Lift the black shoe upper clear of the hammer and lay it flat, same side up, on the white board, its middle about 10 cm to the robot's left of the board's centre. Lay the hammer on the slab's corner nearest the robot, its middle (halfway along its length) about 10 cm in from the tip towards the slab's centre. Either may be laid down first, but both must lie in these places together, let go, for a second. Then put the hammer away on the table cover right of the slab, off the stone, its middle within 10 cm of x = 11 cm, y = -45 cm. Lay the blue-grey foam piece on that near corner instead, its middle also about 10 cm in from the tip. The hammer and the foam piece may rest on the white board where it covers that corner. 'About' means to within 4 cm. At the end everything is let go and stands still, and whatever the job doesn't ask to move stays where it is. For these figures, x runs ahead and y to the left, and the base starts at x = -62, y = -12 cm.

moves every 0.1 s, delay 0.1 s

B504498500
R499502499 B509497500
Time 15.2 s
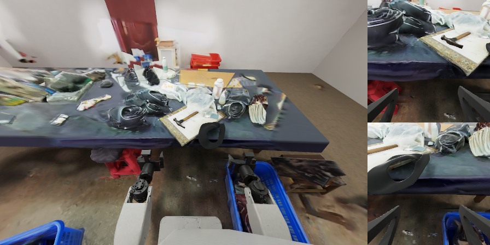C548 R580657324504539592600499496089e569643166 L458652326502536593600497499089e462643167 E500549

R498502499 B514496500
R499502499 B517495500
B518494500
B518494500
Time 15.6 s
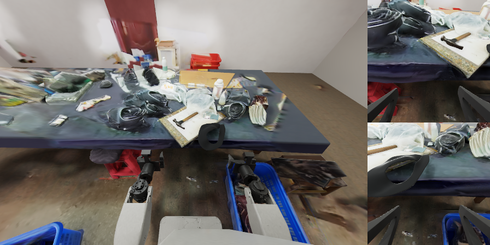C549 R581660326504539592600499496089e571646167 L459655326502536593600497499089e463646167 E500549

B519494500
B519494500
B519494500
B519494500
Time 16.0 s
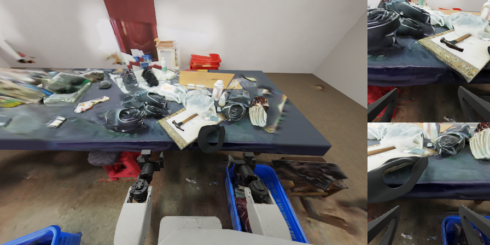C549 R582658320507539592600499493089e567644161 L460653324505536593600497496089e459645165 E500549

B518494500
B518494500
B518494500
B518494500
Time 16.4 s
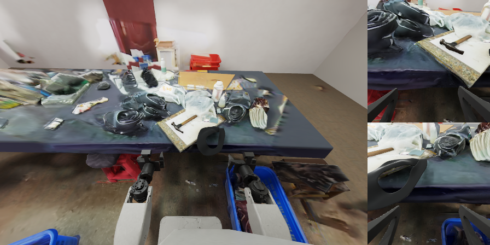C549 R580656325505539592600499495089e567642166 L458651327503536593600497498089e460642168 E500549

B519494500
B519493500
B519493500
B519493500
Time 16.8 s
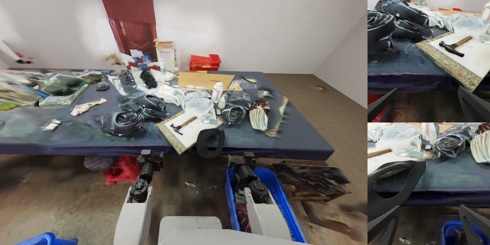C549 R579659322505539592600499495089e567645163 L457654324503536593600497498089e459646165 E500549

B518494500
B518494500
B518494500
B518494500
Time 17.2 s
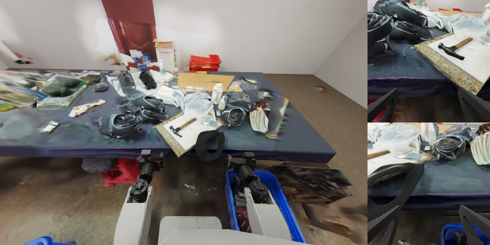C548 R579656325506539592600499494089e567642166 L458651328503536593600497498089e459642168 E500549

B519494500
B519494500
B519494500
B519494500
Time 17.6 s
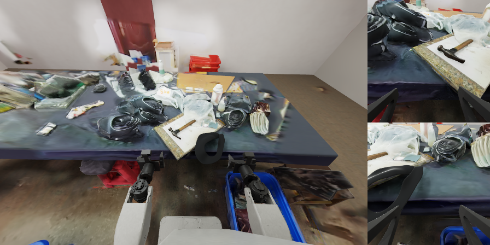C549 R578660328504539592600499496089e568646170 L456655329502536593600497499089e461646170 E500549

B518494500
B518494500
B518494500
B518494500
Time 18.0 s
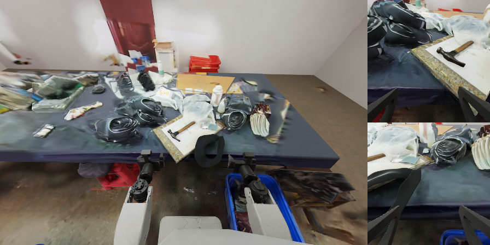C548 R577660328504539592600499496089e567646169 L455655329502536593600497499089e459647170 E500549

B519494500
B519494500
B519494500
B519494500
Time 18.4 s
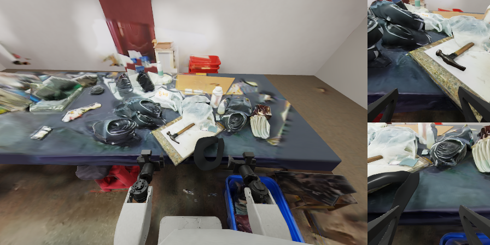C549 R578654327504539592600499496089e568640168 L457649328502536593600497499089e460640169 E500549

B518494500
B518494500
B518494500
B514495500
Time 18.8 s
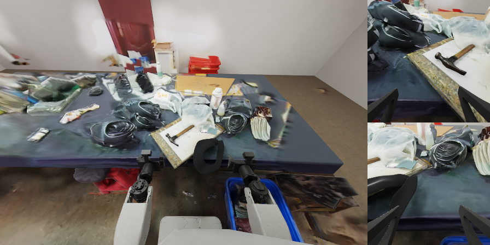C548 R579653327504539592600499496089e569639168 L458648328502536593600497499089e461639169 E500549

B509496500
B505498500
hold
hold
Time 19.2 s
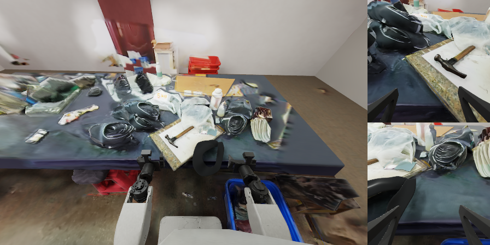C549 R581657325504539592600499496089e571643166 L459652326502536593600497500089e464644166 E500549

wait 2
R497499499497499503500 L502499503498501496500
R493497498493499506500 L504498505496502492500
R489493497489498509500 L505494510495502487500
R487489497488498511500e501506514 L507491513494503484500
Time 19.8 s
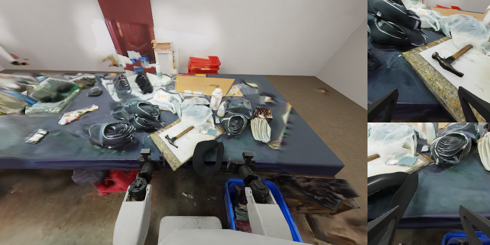C549 R579659323500547588600504497089e571644167 L460653326506540591599489498089e464645169 E500549

R486488498488498512500e503507517 L509490514494503483500e497510526
R487490497487497511500 L509490515494503483500e493510526
R487491497488496509500 L507493514493504485500
R487491498489495508500 L507494515493504485500
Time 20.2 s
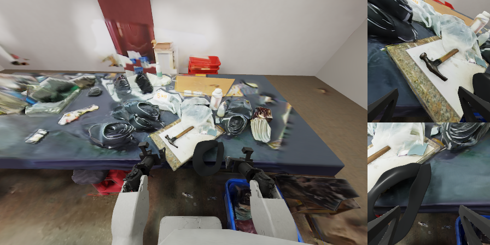C549 R573656321488562577598521498089e572646173 L464650331521546586593464496089e465648178 E500549

R486496494489487502500e628487522 L509495515493506493500e485508529
R485498491488481497500e643477531 L510496514493508501500e465506527
R481499489488475494500e653466542 L506498512493511510500e427501528
R479499487487471491500e661455554 L500497513494512514500
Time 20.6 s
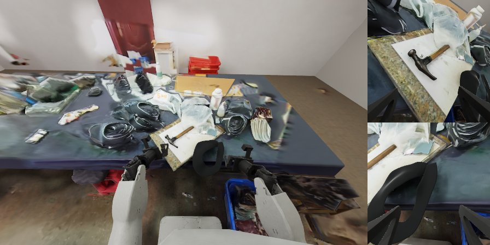C549 R570654322481565574597525503089e590646177 L469649335533552578589456492089e459651188 E500549

R478501485486467489500e667442566 L503499513493514517500e384482541
R477503482485463487500e670430579 L507502513491517520500e371470555
R478506480484460485500e670417592 L506503516490519523500e362457571
R479508478483458483500e667406604 L504502519488520526500e355443588
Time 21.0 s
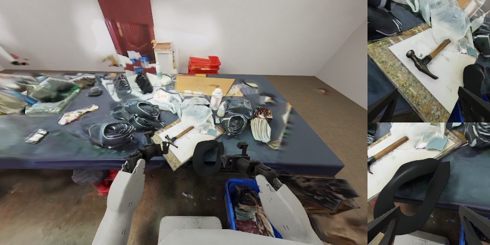C549 R565653321473568569596524514089e608643183 L470649338535558574592463486089e440650194 E500549

R483510477485455483500e662395607 L503504520487522529500e353427603
R488512477487453482500e655385609 L501507521485524533500e353411616
R495514477490451483500e647376608 L497509523484525536500e357395629
R501516476492449484500e637371605 L492511524483525539500e364378640
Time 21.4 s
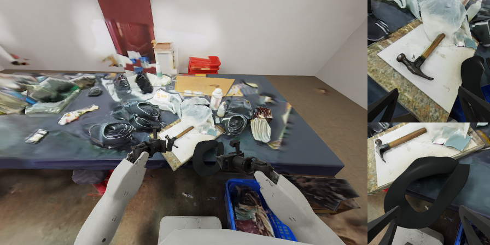C549 R556651321462571560592520535089e628635196 L478647342539565566592472474089e419644209 E500549

R507517476494448484494e625369600 L488514531484528538493e376367645
R513518477496447485494e612372594 L485518537485531538493e389357649
R519518478498447485494e598377587 L483524544485534538489e402349653
R525518480499447486500e584385578 L481528551486537538492e416343657
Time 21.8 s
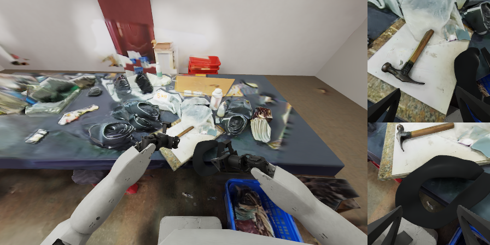C549 R547651319450572548580517557083e644624210 L487646345542570558589479460080e406635227 E500549

R529518482501448487500e570396569 L477531557486539538489e428337658
R533516485500456488500e557409555 L468530554487535536493e433340645
R535514487499465489500e547421543 L458529552488530534500e436343633
R536512490499473490500e537434533 L449528549489526533500e439346620
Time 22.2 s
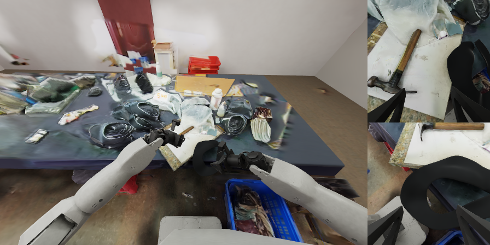C549 R545653316441573534561513578081e656610222 L497647348546574550583484447067e400627241 E500549

R533508494499480491500e529447524 L441527547490522531500e442350609
R528505498500487493500e521460516 L435525545490518530500e446354598
R520500502501493496500e513473510 L431522543491514528500e449359588
R511497506 L428520542492511526500e453365578
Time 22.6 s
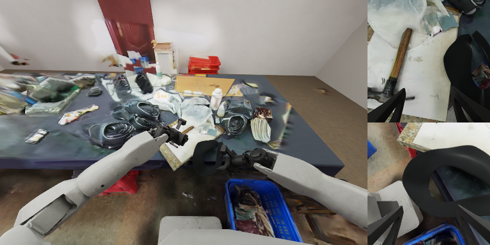C549 R551657312441578521545511589081e663597229 L501649350546578542577489437067e396618254 E500549

R503497504 L426517540493509524500e456371570
L426515538494506522500e459377561
L427512536495504520500e463384554
L429509534496502518500e466392546
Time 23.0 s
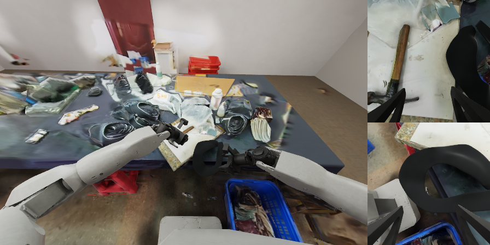C549 R553656314442578521545509589081e665594230 L501652352543582537573492432067e392607263 E500549

L432506532497501515500e470400540
Re502495504 L435504530497500513500e473409533
L500500500500500500500 B500500500
R500500500 L500500500500500500500
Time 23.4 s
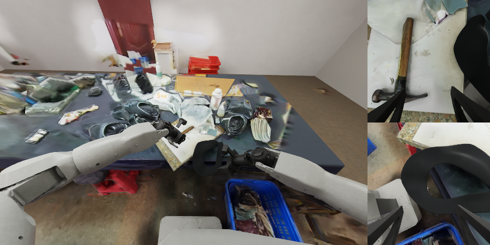C549 R552657312441578520544510589081e665594231 L496653354539585534571496430067e389596270 E500549

L500505496
R500503497 L500504497
R500502497
R500503497
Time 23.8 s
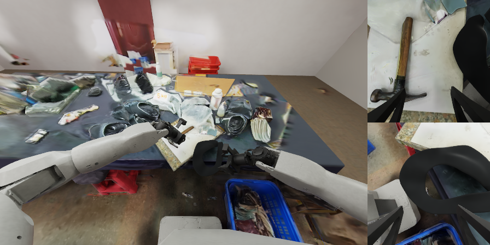C549 R553656314441578521544509589081e665593231 L497654353540585533571494430067e388595270 E500549

R500502498
hold
hold
hold
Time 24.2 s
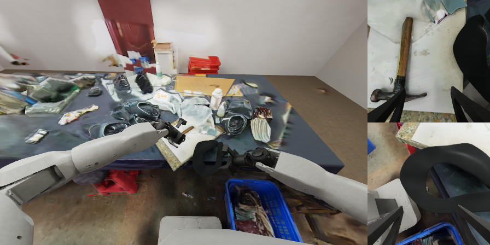C549 R553657313441578521544509589081e665593231 L497654353540585533571494430067e388595270 E500549

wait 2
R499500500500496500500 L496501506500501501500
R498501499500492500500 L492502511499502503500
R497500500502486501494 L489501516499502504500e500480515
R497500502503483501494 L490498517500502503500e499475517
R497500502503482500495 L490495519500503503500e500475517
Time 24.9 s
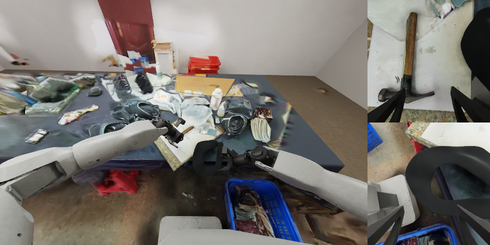C549 R552658311439578512530509595077e665592233 L493657356536588530569497428067e389592273 E500549

R495499503503482501500 L489492523501502503500
R494500502503482501500 L490493521501502503500
R495500502503484501500 L492498514500502503500e502481513
R496499502502490501500 L494502508e501480512
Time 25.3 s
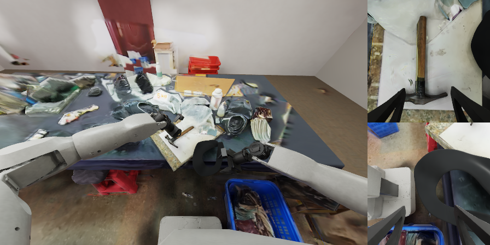C549 R551658310437577499504505600074e663593238 L489655363534589530566499425067e389585278 E500549

R497499502502492500495 L496498508500501501500
R497501499501491500495 L497491513501501500500
R496501500501491501500 L497494511501501501500
R496500501501491501500 L496500508
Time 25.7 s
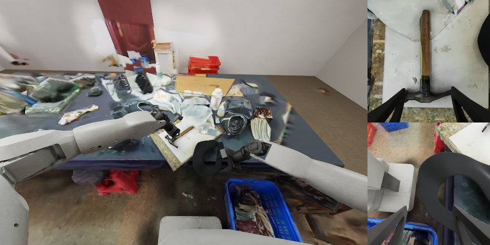C549 R551658310437577492491503600069e662594241 L487655365532590528565500424067e390580281 E500549

R497500501501494500500 L498501504500501501500
R496501500502490500500 L499501502e501493504
R496502498502485500500 Le501493504
R495501500502487501500 L501496503
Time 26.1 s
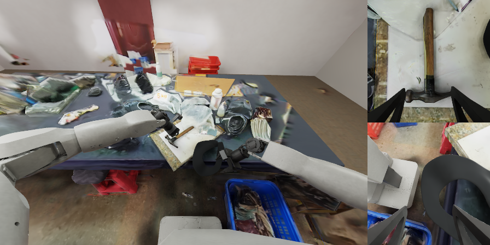C549 R550659309439578484477501597069e660595244 L485657366530591527564501423067e390579282 E500549

R494499502502490501500 L502496502
R497499501501495500500 L502499501
R498500501
hold
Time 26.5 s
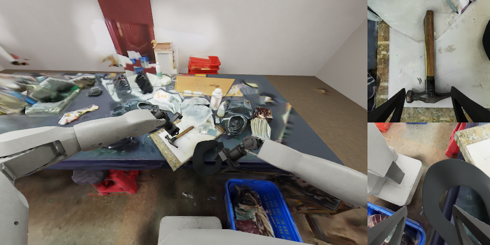C549 R549659309440578479466499594069e659596247 L486656367531591528564502423067e390578282 E500549

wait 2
R496511499
R493522499
R491533497
R490538495
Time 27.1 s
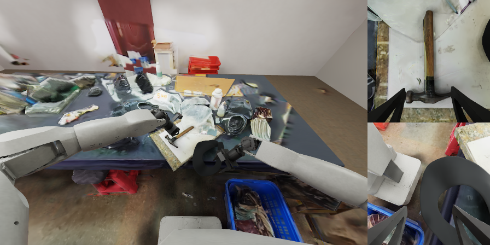C549 R548664310441578479466499594069e657598248 L486656367531591528564501423067e390578283 E500549

R493530495
R496523497
R498522499
R499518500
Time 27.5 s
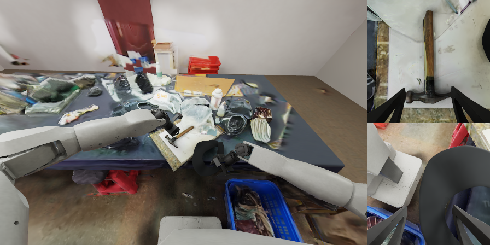C549 R546675308441578478465500594069e654603248 L486656367531591528564501423067e390578283 E500549

R499513499
R499507498499499500494
R499503498499499500494
R499501500500500500488
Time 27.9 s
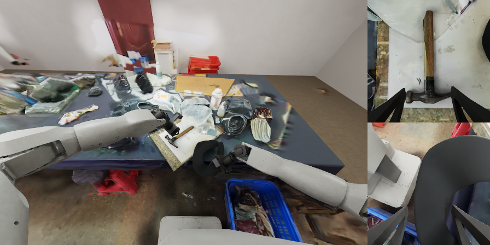C549 R546679309441578479465499594065e652605248 L486656367531591528564501423067e390578283 E500549

R499501499500500500488e499504497
R500501499500500500488
R499502497499500500488
R500501499500500500488
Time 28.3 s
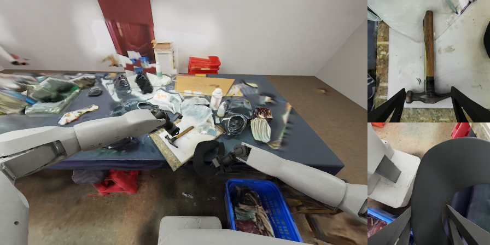C549 R546679309441578479465499594048e652606248 L486656367531591528564501423067e390578283 E500549

R500500500500500500488
R500500500500500500494
R500501500500500500494
R500487499500500500494
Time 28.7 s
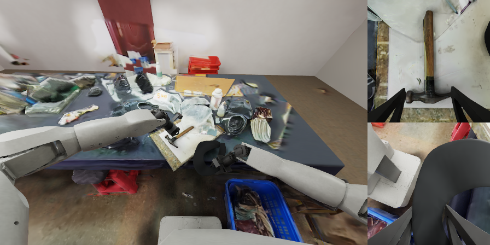C549 R546679309440578479465499594046e652605248 L486656367531591528564501423067e390578283 E500549

R500473500500500500504
R500459504
R503450514501502500500
R503461518502510500500
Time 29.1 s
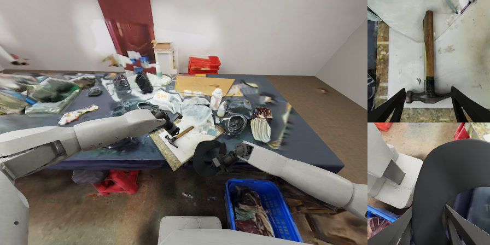C549 R545670307441577476465502594046e654603247 L486656367531591528564501423067e390578283 E500549

R502478514502517500500
R503491507500519500500
R503496501498518499500
R502493506500519499500e504503483
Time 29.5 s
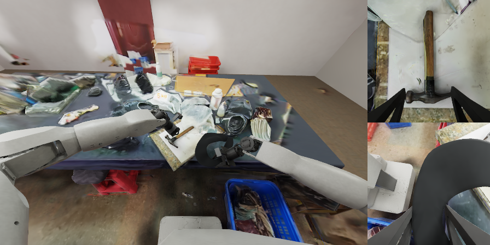C549 R545660313437577492487500599046e657600245 L486656367531591528564501423067e390578283 E500549

R502489511501519500500e503505484
R501492509500519500500
R501496506498518500500
R500495507499518500500
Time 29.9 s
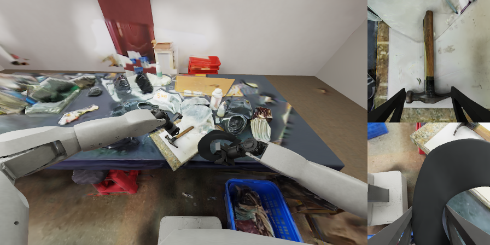C549 R545656319438578510516499599046e658601239 L486656367531591528564501423067e390578283 E500549

R500492510500519500500
R499492509500518501500
R497494507499517501500
R497495506499517500500
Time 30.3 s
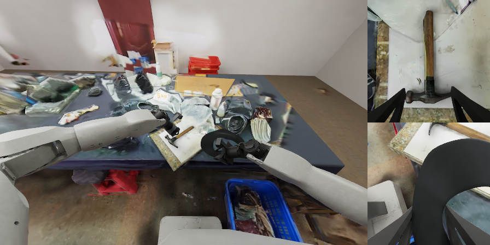C549 R547653324443578527542499591046e657605235 L486656367531591528564501423067e390578283 E500549

R496493507500516501500e492512495
R495495504500512501500e496506499
R498496504500509500500
R501495505501505500500
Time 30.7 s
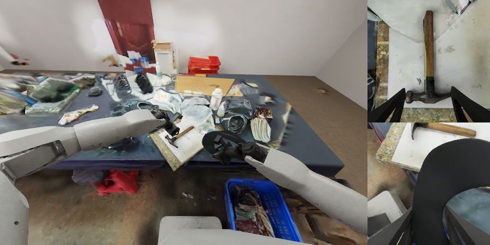C549 R546652326450578538561500580046e654610233 L486656367531591528564501423067e390578283 E500549

R498496502e501499502
Re502496503
hold
R502496504
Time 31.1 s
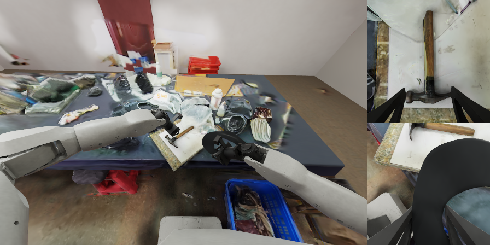C549 R545652325451578538562501578046e654610233 L486656367531591528564501423067e390578283 E500549

R502495505
R501497503
hold
hold
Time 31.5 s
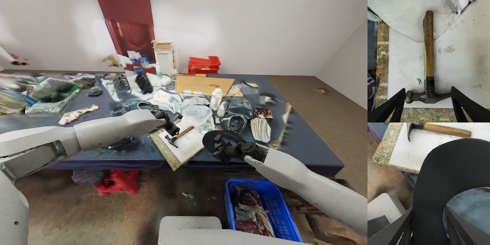C549 R546651327451578539563500578046e654610233 L486656367531591528564501423067e390578283 E500549

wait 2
L502511501
L503523502
L505533502
L505541499499499500500
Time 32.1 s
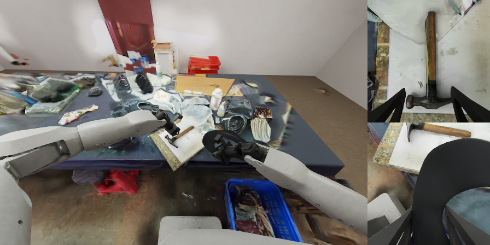C549 R546651327451578539563500578046e654610233 L487660369531590529565502424067e392579283 E500549

L504533498e510522499
L503527498e508520497
L501526498
L500520499
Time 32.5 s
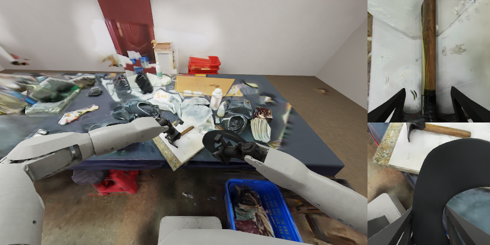C549 R546651327451578539563500578046e654610233 L488672369532591528566501425067e395586283 E500549

L501513499
L500506499500501501460
L500503500500500501460
L500501500500500500460
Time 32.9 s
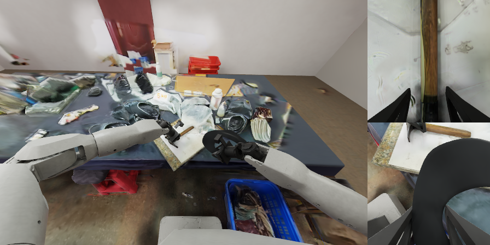C549 R546651327451578539563500578046e654610233 L488676369531591528565501424042e397588284 E500549

L500501499500500500468
L499501499500500500476
L499501499500500500476
L499502499500500500476
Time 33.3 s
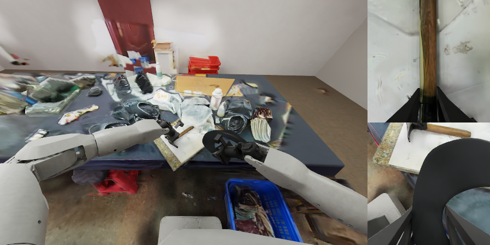C549 R546651327451578539563500578046e654610233 L488676369531591528565501424025e397588284 E500549

L500489499
L500476499
L500468500
L500461507
L501470511
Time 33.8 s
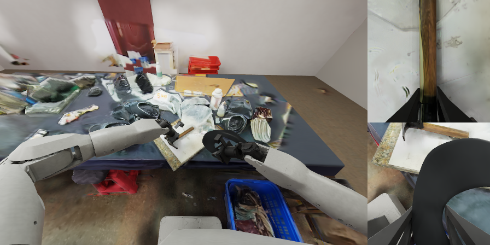C549 R546651327451578539563500578046e654610233 L488672365530592525565499424025e395587283 E500549

L501483509
L501494504
L501496502
L502494503
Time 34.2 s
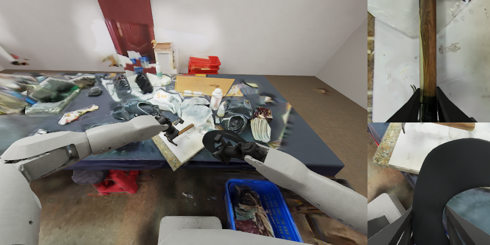C549 R546651327451578539563500578046e654610233 L488667367530592526565500424025e394585283 E500549

L502493504
L502494504
L501495504
L500497502
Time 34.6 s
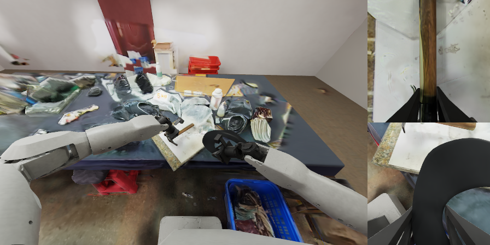C549 R546651327451578539563500578046e654610233 L488666367531591527565500424025e394584283 E500549

hold
hold
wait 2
L500500495500504500490
L500500491500508500490
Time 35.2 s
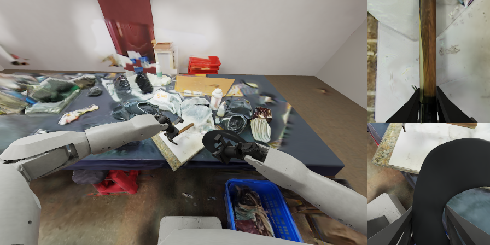C549 R546651327451578539563500578046e654610233 L488666367531591527564500423025e394584283 E500549

L497499485500513501490
L495497483501517501490
L494496482501518501490
L494495483501518500490e490499490
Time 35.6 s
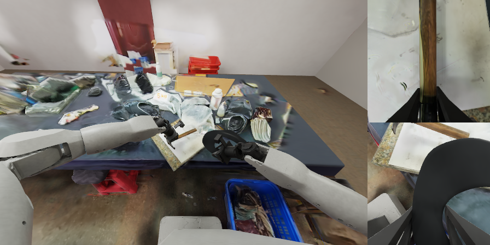C549 R546651327451578539563500578046e654610233 L488667359536591519547499412025e391580282 E500549

L495496483501518500490e491505488
L495502479501518500490
L493509472499519502490
L495502475499519501490e493504490
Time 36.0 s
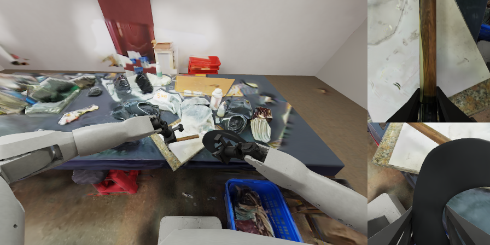C549 R546651327451578539563500578046e654610233 L487664354541591512525501403025e388578280 E500549

L497494484501518499490e494509489
L497498483501518499490
L494508475499518501490
L495508477499518501490e499510493
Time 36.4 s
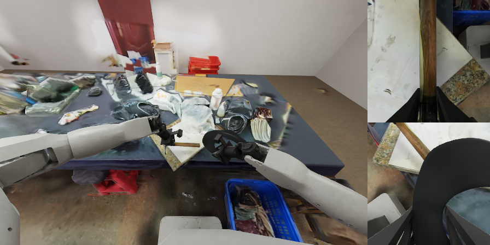C549 R546651327451578539563500578046e654610233 L485664344542591498493501400025e386579277 E500549

L498506484500516500490e499517491
L498512483500513500490
L496530480498506501490
L497536487
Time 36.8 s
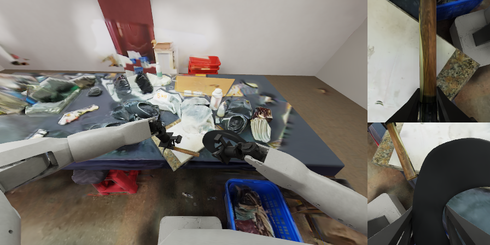C549 R546651327451578539563500578046e654610233 L485666338540591491472502404025e386583275 E500549

L499529494e506524492
L501518499e505522493
L504509498499500499536
L502509494498500500536
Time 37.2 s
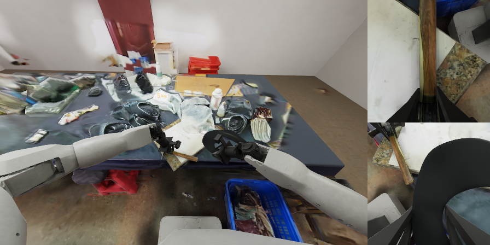C549 R546651327451578539563500578046e654610233 L483675337540591490472502404027e386588272 E500549

L500506495499500501530
L499506496499500501510
L499506496
L499506496
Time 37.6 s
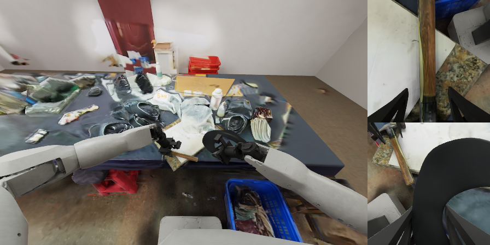C549 R546651327451578539563500578046e654610233 L484675336541591490472502404059e387589272 E500549

L499504497
L499491498
L499478499
L500462500
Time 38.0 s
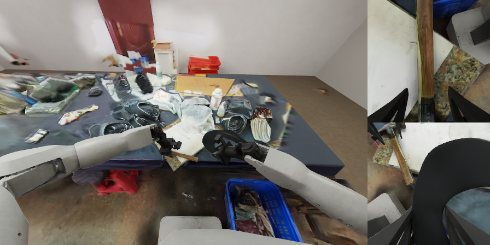C549 R546651327451578539563500578046e654610233 L485674335540591488471500404059e387588272 E500549

L497451504
L497457505e491488495
L497468503e493493495
L498489498
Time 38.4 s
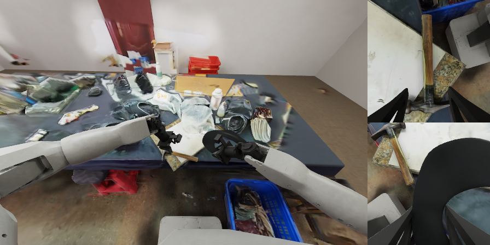C549 R546651327451578539563500578046e654610233 L485656337541591489471502404059e384583272 E500549

L497502494
L497503497
L498501499
L498501499
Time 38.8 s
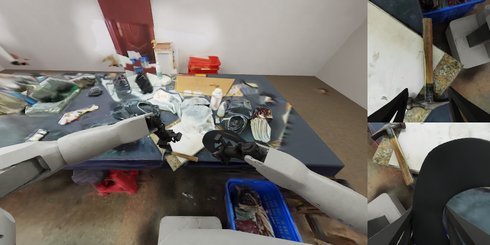C549 R546651327451578539563500578046e654610233 L485654336541591489471501404059e383583271 E500549

L498502499
L498501500
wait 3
L492500498500496500500
L485499496500492500500
R491501505e498498513 L473499491500486499507
R482502510499501500500e491503522 L466497489500482498507
R486498510 L475499491499489499500
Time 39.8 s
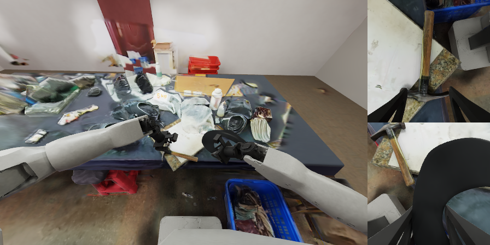C549 R544652327451578539563500578046e653610236 L478654334542590495485502401064e378582265 E500549

R480497515 L478501492499491500505
R473501516e480512526 L483497494500489499505
R465501520500501500500e475513532 L480496491500488498500
R463499520500501501500 L473499491500487500506
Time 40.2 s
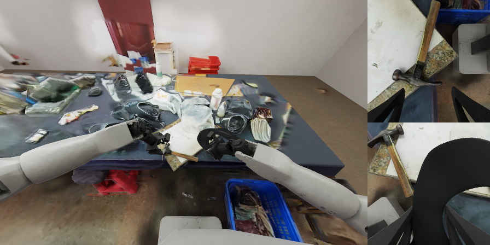C549 R536653332452579539564500577046e647613244 L470653331544590502501502400070e371579255 E500549

R464497522501502501500 L473499491500487500505
R464500520e473508532 L476497491499488499500
R475500510e487497527 L485498494499493499500
R476498514500500500500 L484499495500492499505
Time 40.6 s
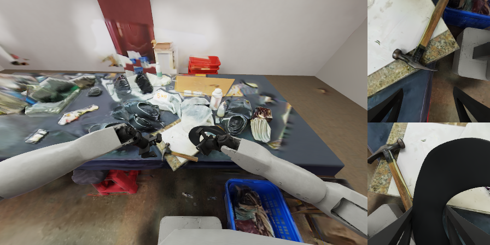C549 R522654338452579539565502576046e637618254 L459653328543590509518501402074e366575245 E500549

R475497522501502499500 L482498494501489499505
R465500522500502500500e470505530 L477498490499488499500
R472499510e484496525 L482500493499492500500
R475498512 L483498495500492500505
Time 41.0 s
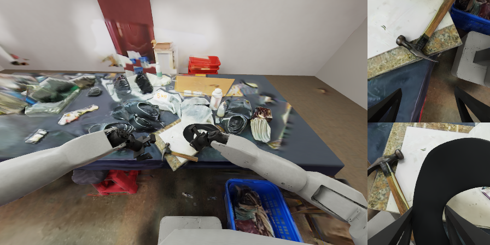C549 R513655344454579540567502574046e629619264 L452652326542589515531501405079e363572237 E500549

R475498520501502500500 L482497495501490499505
R468501522 L479497491500488498500
R471500508e483492524 L482499494499492499500
R473499509499500501500e485486528 L486498496499493500505
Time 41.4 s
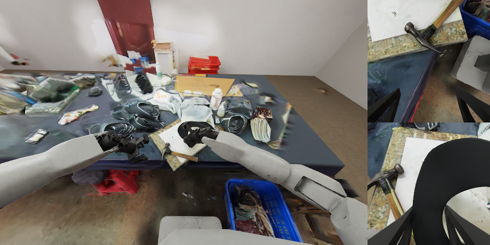C549 R503656351455579541569502573046e620620271 L445651324541589521545501411083e360567231 E500549

R475498519 L488495497501491499505
R472496529502503499500 L486494495501490499500
R474497514 L488497495499494500500
R471500508e481487523 L492494498500497500500
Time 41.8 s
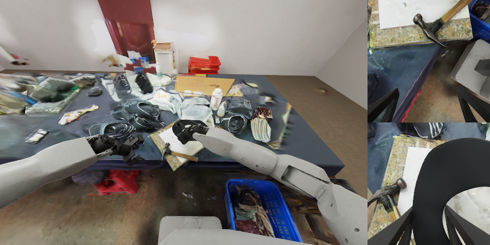C549 R494656357456580542570501571046e612617280 L439650322538589526554501416087e359564226 E500549

R471502513500501500500e479483528 L496490500
R468500524e470483530 L496487499500498499500
R474490520502501501500 L496490500
R472494513500501501500 L498488501
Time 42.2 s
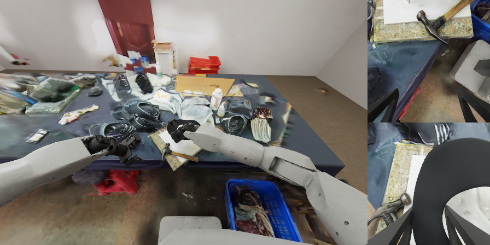C549 R483658361457580541571501571046e603613288 L437648321537589527557501418087e358561223 E500549

R470503513e472488520 L501486501
R467509517499502499500e467484522 L502482502
R476499512 L501488503
R478501513 L501494502
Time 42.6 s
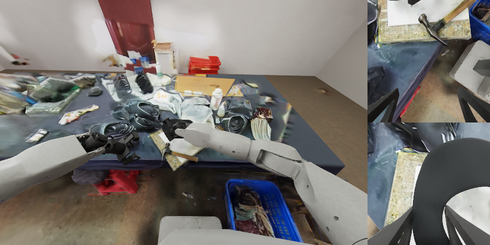C549 R473662365459582540572502569046e593610294 L437643321537589527557501418087e358560222 E500549

R482520510e480495508 L501498501
R488526509e482494508 L502498500
R492526501 L502498501
R493523499
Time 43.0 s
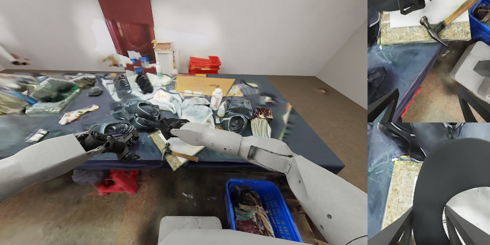C549 R469668370459581542573501569046e587608297 L437642322537589527557501418087e358559222 E500549

R496519500
R499516499
R499512496499500500518
R497505497499500500518e499498501
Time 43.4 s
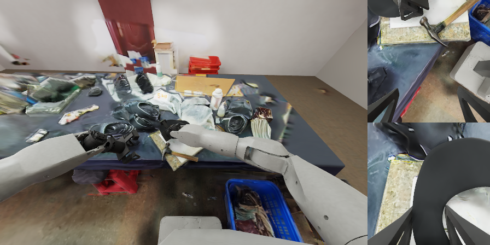C549 R468673371458580543573502568048e585609297 L437642322537589527557501418087e358559222 E500549

R497502498500500500512e499497502
R498501498
R498499499
hold
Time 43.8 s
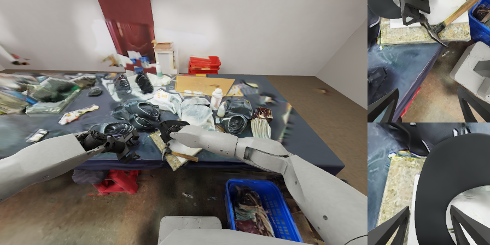C549 R467674370458580542573502569062e584609297 L437641322537589527557501418087e358559222 E500549

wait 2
R499488500
R499476500
R500466499
R502460503
R506464504
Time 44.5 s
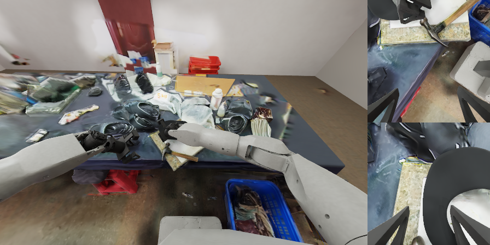C549 R465668368457581541572503569062e585607298 L437641322537589527557501418087e358559222 E500549

R511473491501495500500e522478510
R514479478500489500500e532472510
R522487475501486499500
R524495476502487500500
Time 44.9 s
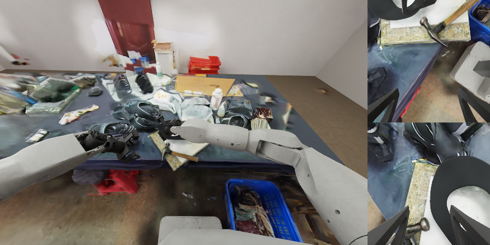C549 R467655361453580537564503577062e594599301 L437641322537589527557501418087e358559222 E500549

R520500482502490500500
R519504479500490499500
R518504473500488499500
R515500476501489500500
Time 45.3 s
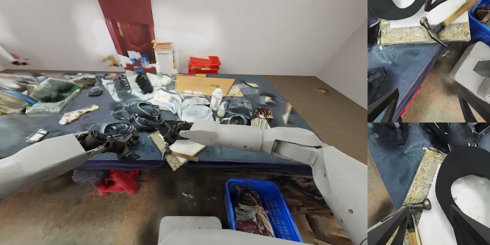C549 R474655352447580529550502586062e605594301 L437642322537589527557501418087e358559222 E500549

R516498485502492500500
R515500487501493500500
R513501487501493500500
R510500488501494500500e512503493
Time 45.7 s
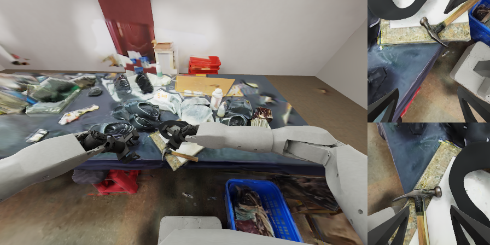C549 R479655344444580523538501592062e611591300 L437642322537589527557501418087e358559222 E500549

R508500492500496500500e509506492
R507502492499498500500
R506504492500497500500
R506504491500497500500
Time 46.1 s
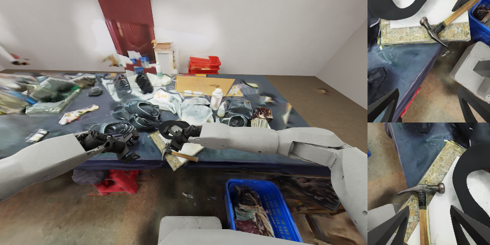C549 R481654341442579520533500595062e615591298 L437642322537589527557501418087e358559222 E500549

R506503493500497499500
R506501494500497500500e506506494
R505500496e506507493
R504503497
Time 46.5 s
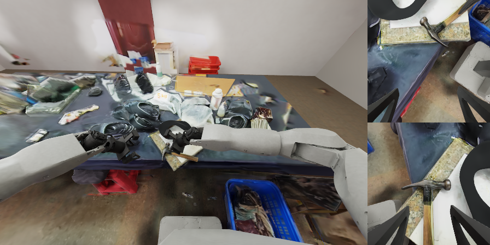C549 R482655338441579518528499596062e616591297 L437642322537589527557501418087e358559222 E500549

R503504497
R502503497
R502503498
R502503499
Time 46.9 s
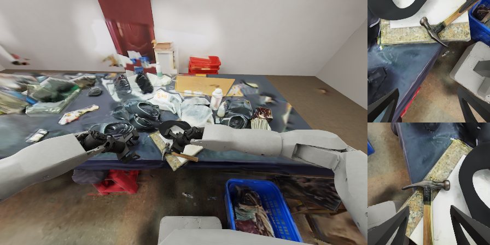C549 R483655338441579518528500596062e617592296 L437641322537589527557501418087e358559222 E500549

R502503499
R502502499
R502502499
hold
hold
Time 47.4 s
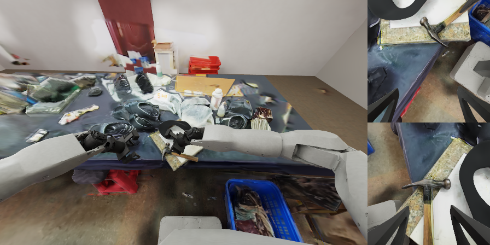C549 R483655337441579518528500596062e617592296 L437642322537589527557501418087e358559222 E500549

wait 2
R497511500500499500500
R494522501501499499500
R493533500501499499500
R489536497e485527492
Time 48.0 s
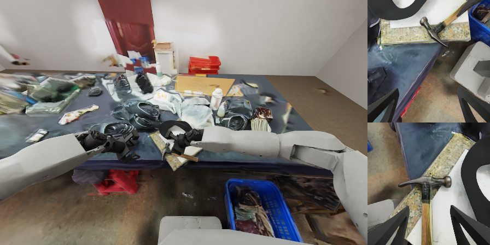C549 R483661338442580518528499596062e616594295 L437641322537589527557501418088e358559222 E500549

R491526498e489526490
R496525496
R498522498
R497514502
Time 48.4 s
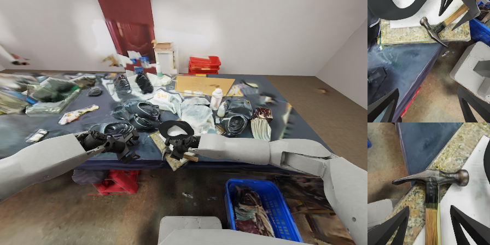C549 R482674336442580517527499596062e613602292 L437642322537589527557501418088e358559222 E500549

R497510502e496514492
R497504500500499501460e497512493
R498505497499499500460
R499503497499499500460
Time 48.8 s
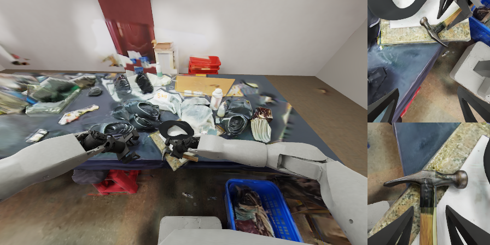C549 R481675338441579518527498596048e611605291 L437642322537589527557501418088e358559222 E500549

R498499501500500500472
R498498501500500500476
R498498502500500500476
R498499501500500500476
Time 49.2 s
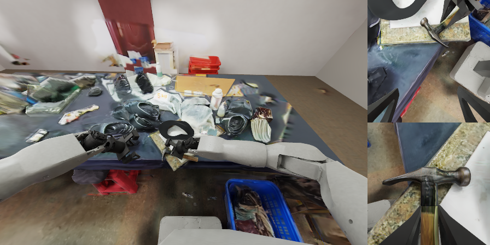C549 R481677337442579517526499597025e611605291 L437642322537589527557501418088e358559222 E500549

R499487500
R500474500
R500467501
R498461507502500502490
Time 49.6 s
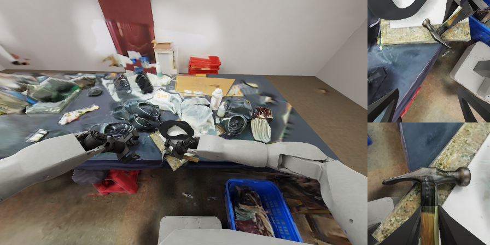C549 R481674334444581514526501597025e612605291 L437642322537589527557501418088e358559222 E500549

R499473509503500502490
R499486506
R499495503
R499496502
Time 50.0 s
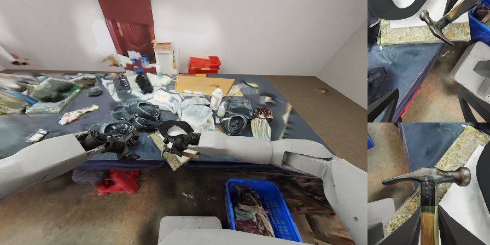C549 R481666335443581515525500597025e613602292 L437642322537589527557501418088e358559222 E500549

R499495503
R499495502
R499496502
R499497502
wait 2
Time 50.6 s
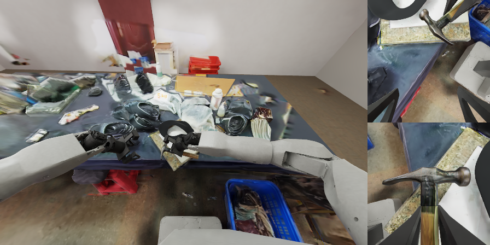C549 R481666336442580516525500597025e614602292 L437642322537589527557501418088e358559222 E500549

hold
R510499502
R519499503
R532501506
R539503507500499499490
R539503505
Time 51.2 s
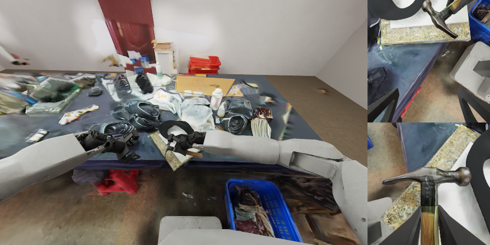C549 R488665337441579516525499597025e620599290 L437642322537589527557501418088e358559222 E500549

R539501506
R538500505e526495484
R538501504499499500490e525497482
R540504504
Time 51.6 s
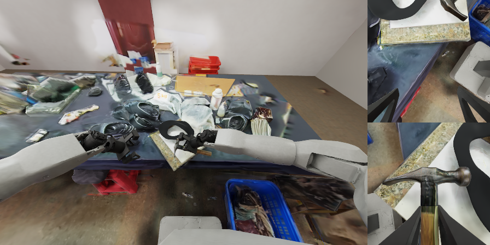C549 R503664340441579516524498597025e630595286 L437642322537589527557501418088e358559222 E500549

R541507501
R540504503499499499490
R539501504 L505501502
R539499507e521497480 L510502505500498500500
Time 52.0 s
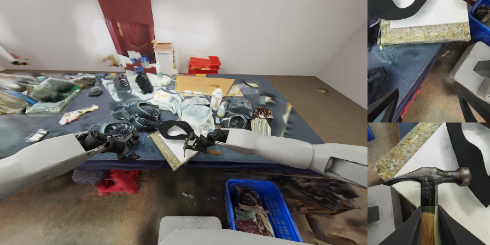C549 R517665341441580513522500598025e639592280 L437642322537589527557501418088e358560222 E500549

R540501507e520499479 L514502506
R540505503499500499490 L523503509500498499500
R541509498 L528503512500497500500
R541505502 L533504513500497499500
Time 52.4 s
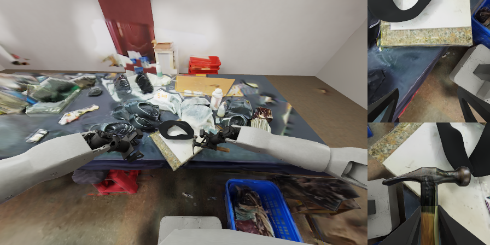C549 R532664344441580513521499598025e647589273 L442643324535589528561501421088e359563226 E500549

R541500508501500500490e516494482 L534503514500497499500
R541499509e515495482 L533504514500497500500
R541504505 L533504514500497500500
R541508500497500499490 L534504514499497499500
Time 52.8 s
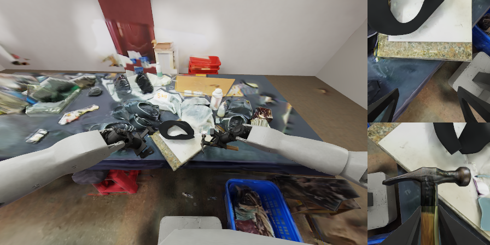C549 R547663347441579514520497598025e653586267 L454644330534589531566501425088e362571237 E500549

R541506501 L533504513499497499500
R541503504499500499490 L533506513500497499500
R540503506500499499490 L533506513499497500500
R540505506 L534507513499496500500e518513531
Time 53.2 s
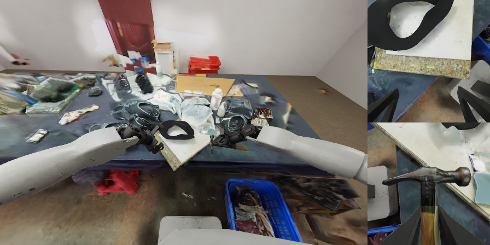C549 R562664347441580512518499598025e658583262 L465645336532589533570501429088e368579247 E500549

R539507505e507500487 L534505513500496499500e518509532
R530518502e502507491 L535500517500496499500
R520530500 L536497523502496499500
R514535494 L534500517501497499500
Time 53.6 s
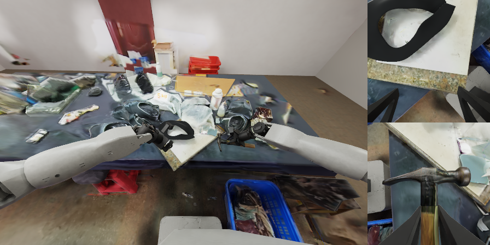C549 R575666352441580513518497598025e660582258 L477648342529590534575501434088e375584258 E500549

R504531493 L534505512499497499500e522504531
R499527496 L535507512499496500500e523500534
R498521500 L532501518501496500500e523498533
R498516499 L536492523502497499500
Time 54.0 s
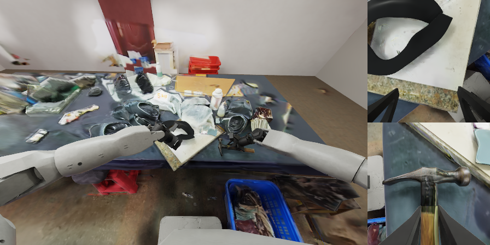C549 R578678350441580511518499598025e658586259 L488652345526591533579500438088e384588269 E500549

R499513496 L536497520501496499500
R500512496 L532504515500496500500
R500508498499500500538 L534506511499497499500e526496529
R500506497499500500538 L535506512499496499500e528491531
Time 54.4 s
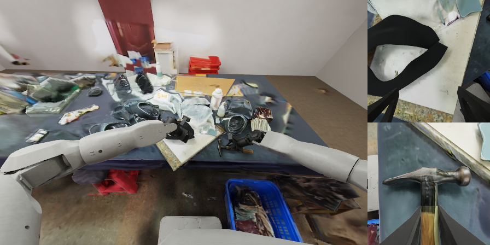C549 R577681350441580511517499598027e657587259 L501651353524590536582501443088e394590280 E500549

R500505497499500500532 L531500518501496500500e527489530
R501506496498500499511 L535492524503496500500
R502507495 L536497519501496500500
R502507496 L532504513500496500500
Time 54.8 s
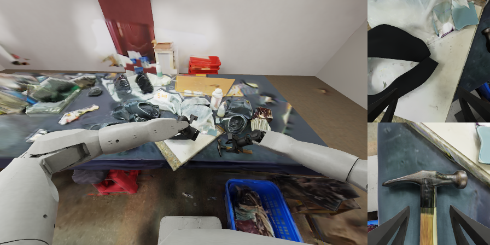C549 R577680350440580512517498599060e657587260 L512651360522590538585501448088e405588290 E500549

R501505497 L534507510500497499500e531495522
R501504497 L534506513500496499500e533492523
R500503498 L529500517501496501500
R501491499 L535494520502496499500
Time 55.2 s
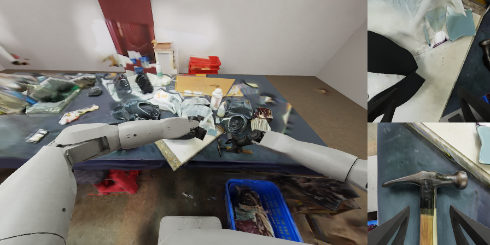C549 R577680350441580512517498599060e657587260 L524656364519591537588501453088e417588298 E500549

R501480500 L536501516500496499500
R499477499 L532504513499496500500e534499514
R505471500 L531506510499497500500e533499513
R508465498e512489486 L530504512500496500500
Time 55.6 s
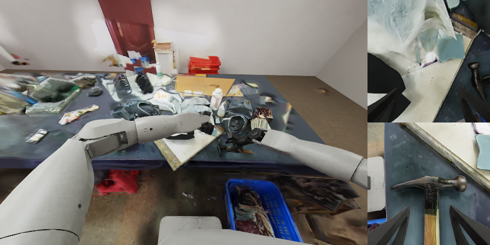C549 R576675349441580510517500599060e658585259 L536656370517591538591501458088e430588303 E500549

R509460497e513488484 L531500516501495500500
R508477497 L522500508
R511485491 L521502505500499500500
R513484488 L519503508500498500500
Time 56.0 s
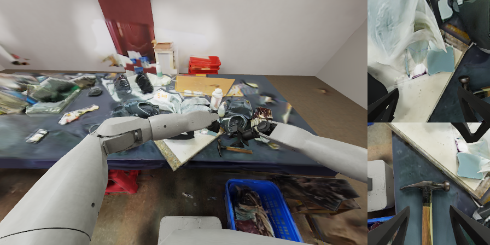C549 R578661350441580512517498598060e662581254 L546656375515591539593501462088e442589306 E500549

R512478490 L518503511500496500500
R513481494 L519502506
R510485497 L516502502
R506487497 L510503502500499500500
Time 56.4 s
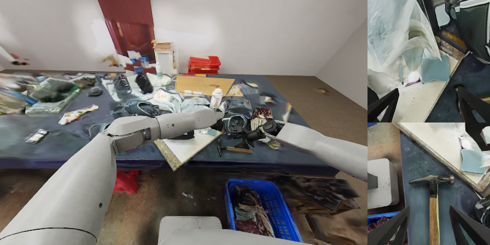C549 R582656345441580511517499599061e665577250 L552657378513591540594502466088e449590308 E500549

R506490497 L507502503
R505490497 L507502503
R506491498 L506502502500498500500
R505491498 L507501501
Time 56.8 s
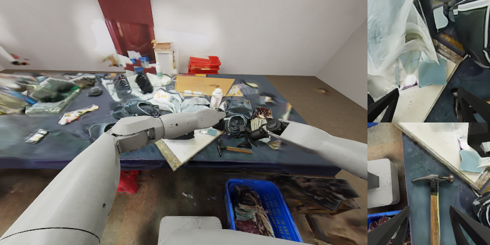C549 R584653344441580511517499599061e667575249 L554658380512591540594502467088e452590308 E500549

R505492498 L508501500
R504492498 L506502502
R503494498 L504502501
R502497499 L502501500
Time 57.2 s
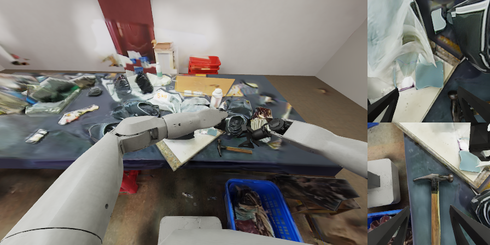C549 R585650343441580511517499599061e668574247 L556658380512591540595502468088e455590308 E500549

R501498500
R501498500
R501498500
hold
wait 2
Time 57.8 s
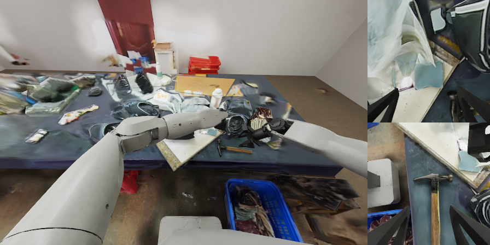C549 R585649343441580511517499599061e668573247 L556658380512591540595502468088e456590308 E500549

hold
L501512503
L502523506
L502533506
L502539503
L502530502
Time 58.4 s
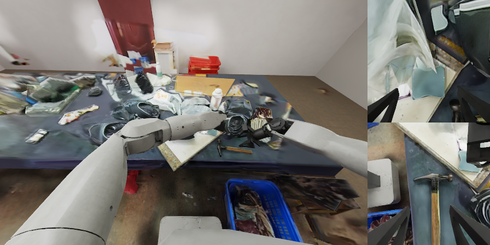C549 R585649343441580511517499599061e668573247 L557667383513591540595501468088e459593307 E500549

L501523501e510516492
L501522501e509518491
L500518500
L499517496
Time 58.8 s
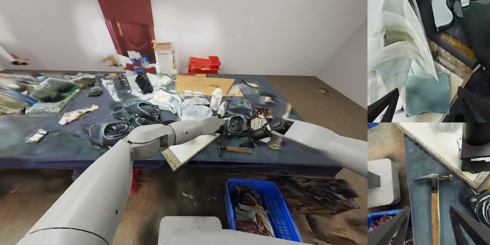C549 R585649343441580511517499599061e668573247 L558676384513590541595501469088e463598304 E500549

L499508498499500500495
L500502500500500500495
L500500501500500500494
L500500501500500500494
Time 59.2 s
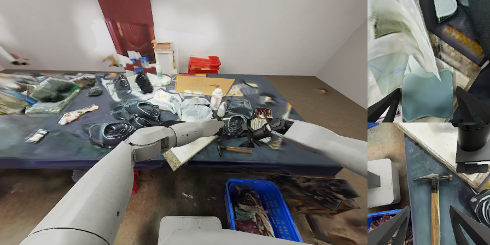C549 R585649343441580511517499599061e668573247 L557679383512591540595501469082e464600303 E500549

L501500500500500500494
L501500500500500500494
L501499500500500500494
L500500500500500500494
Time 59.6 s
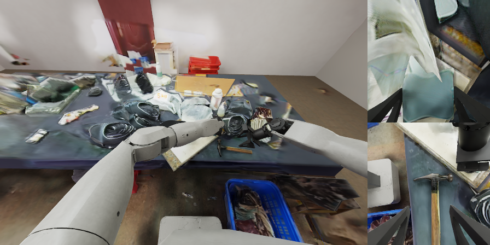C549 R585649343441580511517499599061e668573247 L558679384512591540595501469073e464600303 E500549

L500500500500500500494
L500500500500500500495
L500500500500500500495
L497498493500500500507
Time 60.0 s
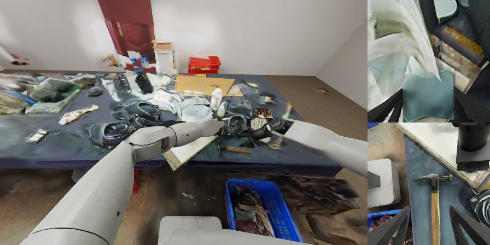C549 R585649343441580511517499599061e668573247 L558679384512591540595501469071e464600303 E500549

L494496485
L493490479
L489486482
L488471484
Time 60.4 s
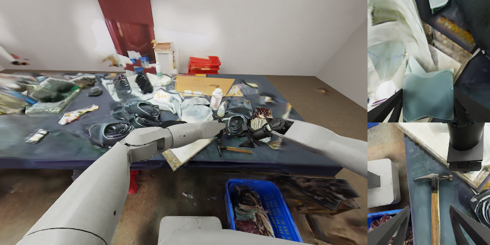C549 R585649343441580511517499599061e668573247 L557676377512591540595501468071e459600303 E500549

L489459484
L490460489
L489467494
L491484497
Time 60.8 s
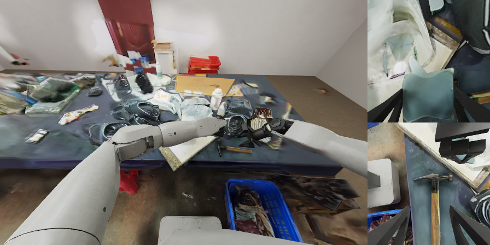C549 R585649343441580511517499599061e668573247 L555663370513591539595500468071e450597304 E500549

L493492503
L497497504
L498501501
L498501501
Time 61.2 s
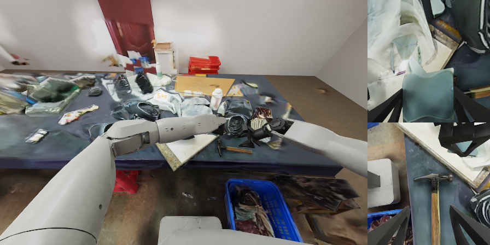C549 R585649343441580511517499599061e668573247 L553659370513591539595500468071e447592306 E500549

L498501501
hold
L489501494
L479501487
L469500483
L465496486
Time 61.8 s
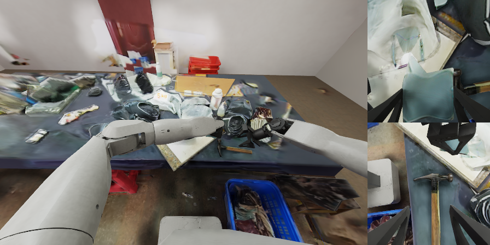C549 R585649343441580511517499599061e668573247 L548661365513591539595501467071e442591305 E500549

L465495486
L477496491
L478498489
L474500484
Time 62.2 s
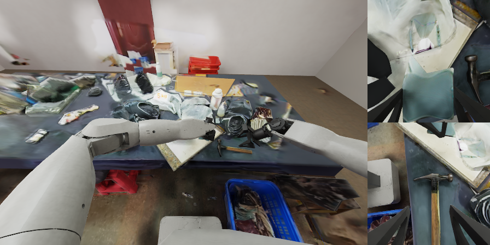C549 R585649343441580511517499599061e668573247 L537660360512591540595501468071e429587303 E500549

L470498479
L474499489
L474498491
L473498485
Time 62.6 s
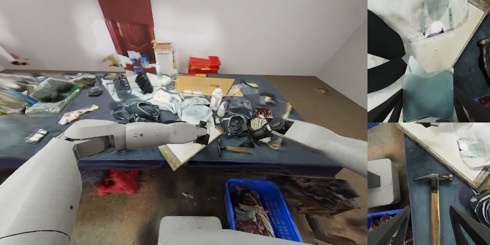C549 R585649343441580511517499599061e668573247 L527661354512591539595501468071e420586301 E500549

L470498479
L475500489
L475500489
L474499485
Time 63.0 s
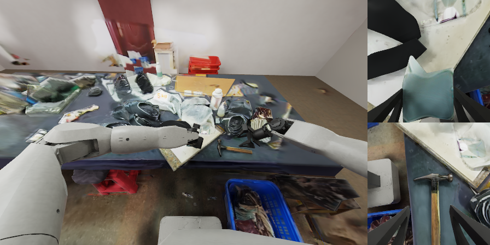C549 R585649343441580511517499599061e668573247 L516661347511591540595502469071e409584295 E500549

L471498479
L474500488e476505480
L474502488e477510476
L473505481
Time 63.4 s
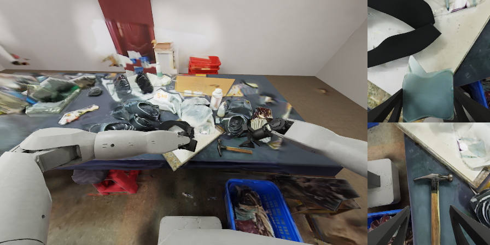C549 R585649343441580511517499599061e668573247 L507659342512590541595501469071e399583288 E500549

L470506475
L474505485
L481513491e486514478
L486524491e491523476
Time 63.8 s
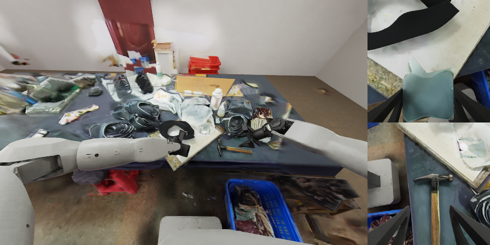C549 R585649343441580511517499599061e668573247 L497661335512591540595501469071e391584280 E500549

L486530486e492522477
L487539485497500501500
L493536495
L499523502
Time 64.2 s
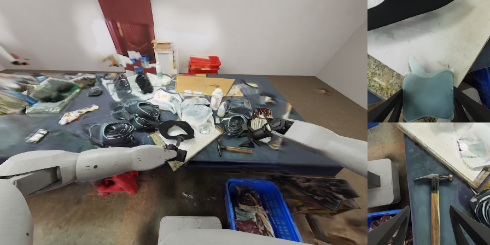C549 R585649343441580511517499599061e668573247 L492673332512591540595501469071e389592272 E500549

L504513501e505518492
L504505501500500499519e503515492
L501506496499500500519
L499508493498501501511
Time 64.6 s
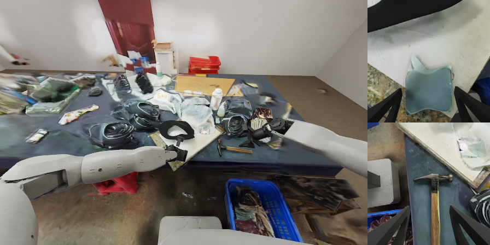C549 R585649343441580511517499599061e668573247 L493676334513590542595501470083e390596271 E500549

L501502498
hold
hold
hold
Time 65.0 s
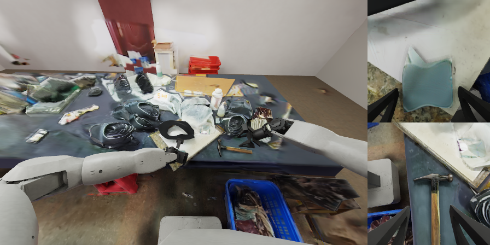C549 R585649343441580511517499599061e668573247 L493678332512591540595501469089e390597270 E500549

L501486500
L500473500
L498454498
L491445496
L484446490
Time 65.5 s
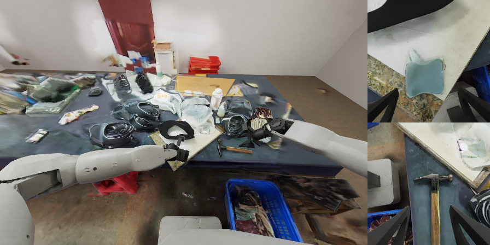C549 R585649343441580511517499599061e668573247 L494666331513591539595500468089e388593271 E500549

L480448488
L481455487e479442503
L481453488e479444500
L486462492e484457499
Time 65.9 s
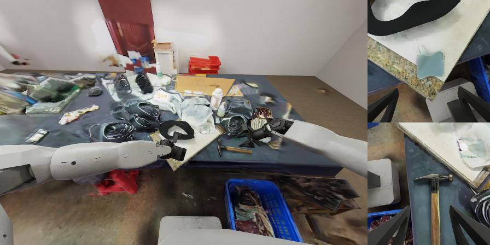C549 R585649343441580511517499599061e668573247 L489653326513591539594501467089e382580272 E500549

L489472497e489470498
L494483500e494484498
L498493502
L499501498
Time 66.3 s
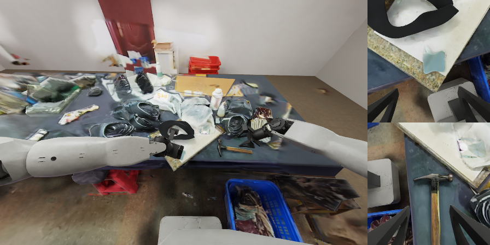C549 R585649343441580511517499599061e668573247 L486644326512590541595502468089e378570272 E500549

L499502498
hold
hold
hold
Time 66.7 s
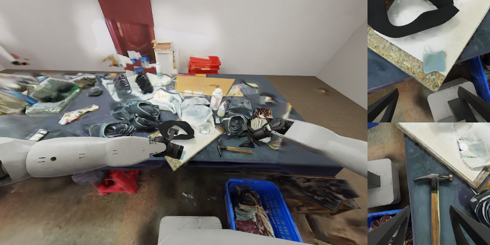C549 R585649343441580511517499599061e668573247 L486645326512591541595502468089e378570271 E500549

hold
hold
hold
hold
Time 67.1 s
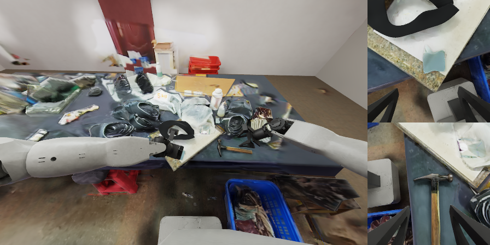C549 R585649343441580511517499599061e668573247 L486645325512591541595501468089e378570271 E500549

hold
hold
hold
hold
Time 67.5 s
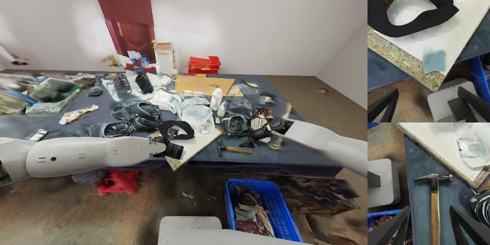C549 R585649343441580511517499599061e668573247 L486645325512591541595501468089e378570271 E500549

hold
hold
hold
hold
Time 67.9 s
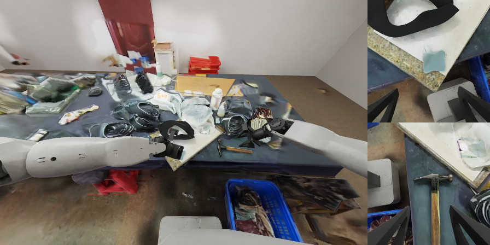C549 R585649343441580511517499599061e668573247 L486645325512591541595501468089e378570271 E500549

done
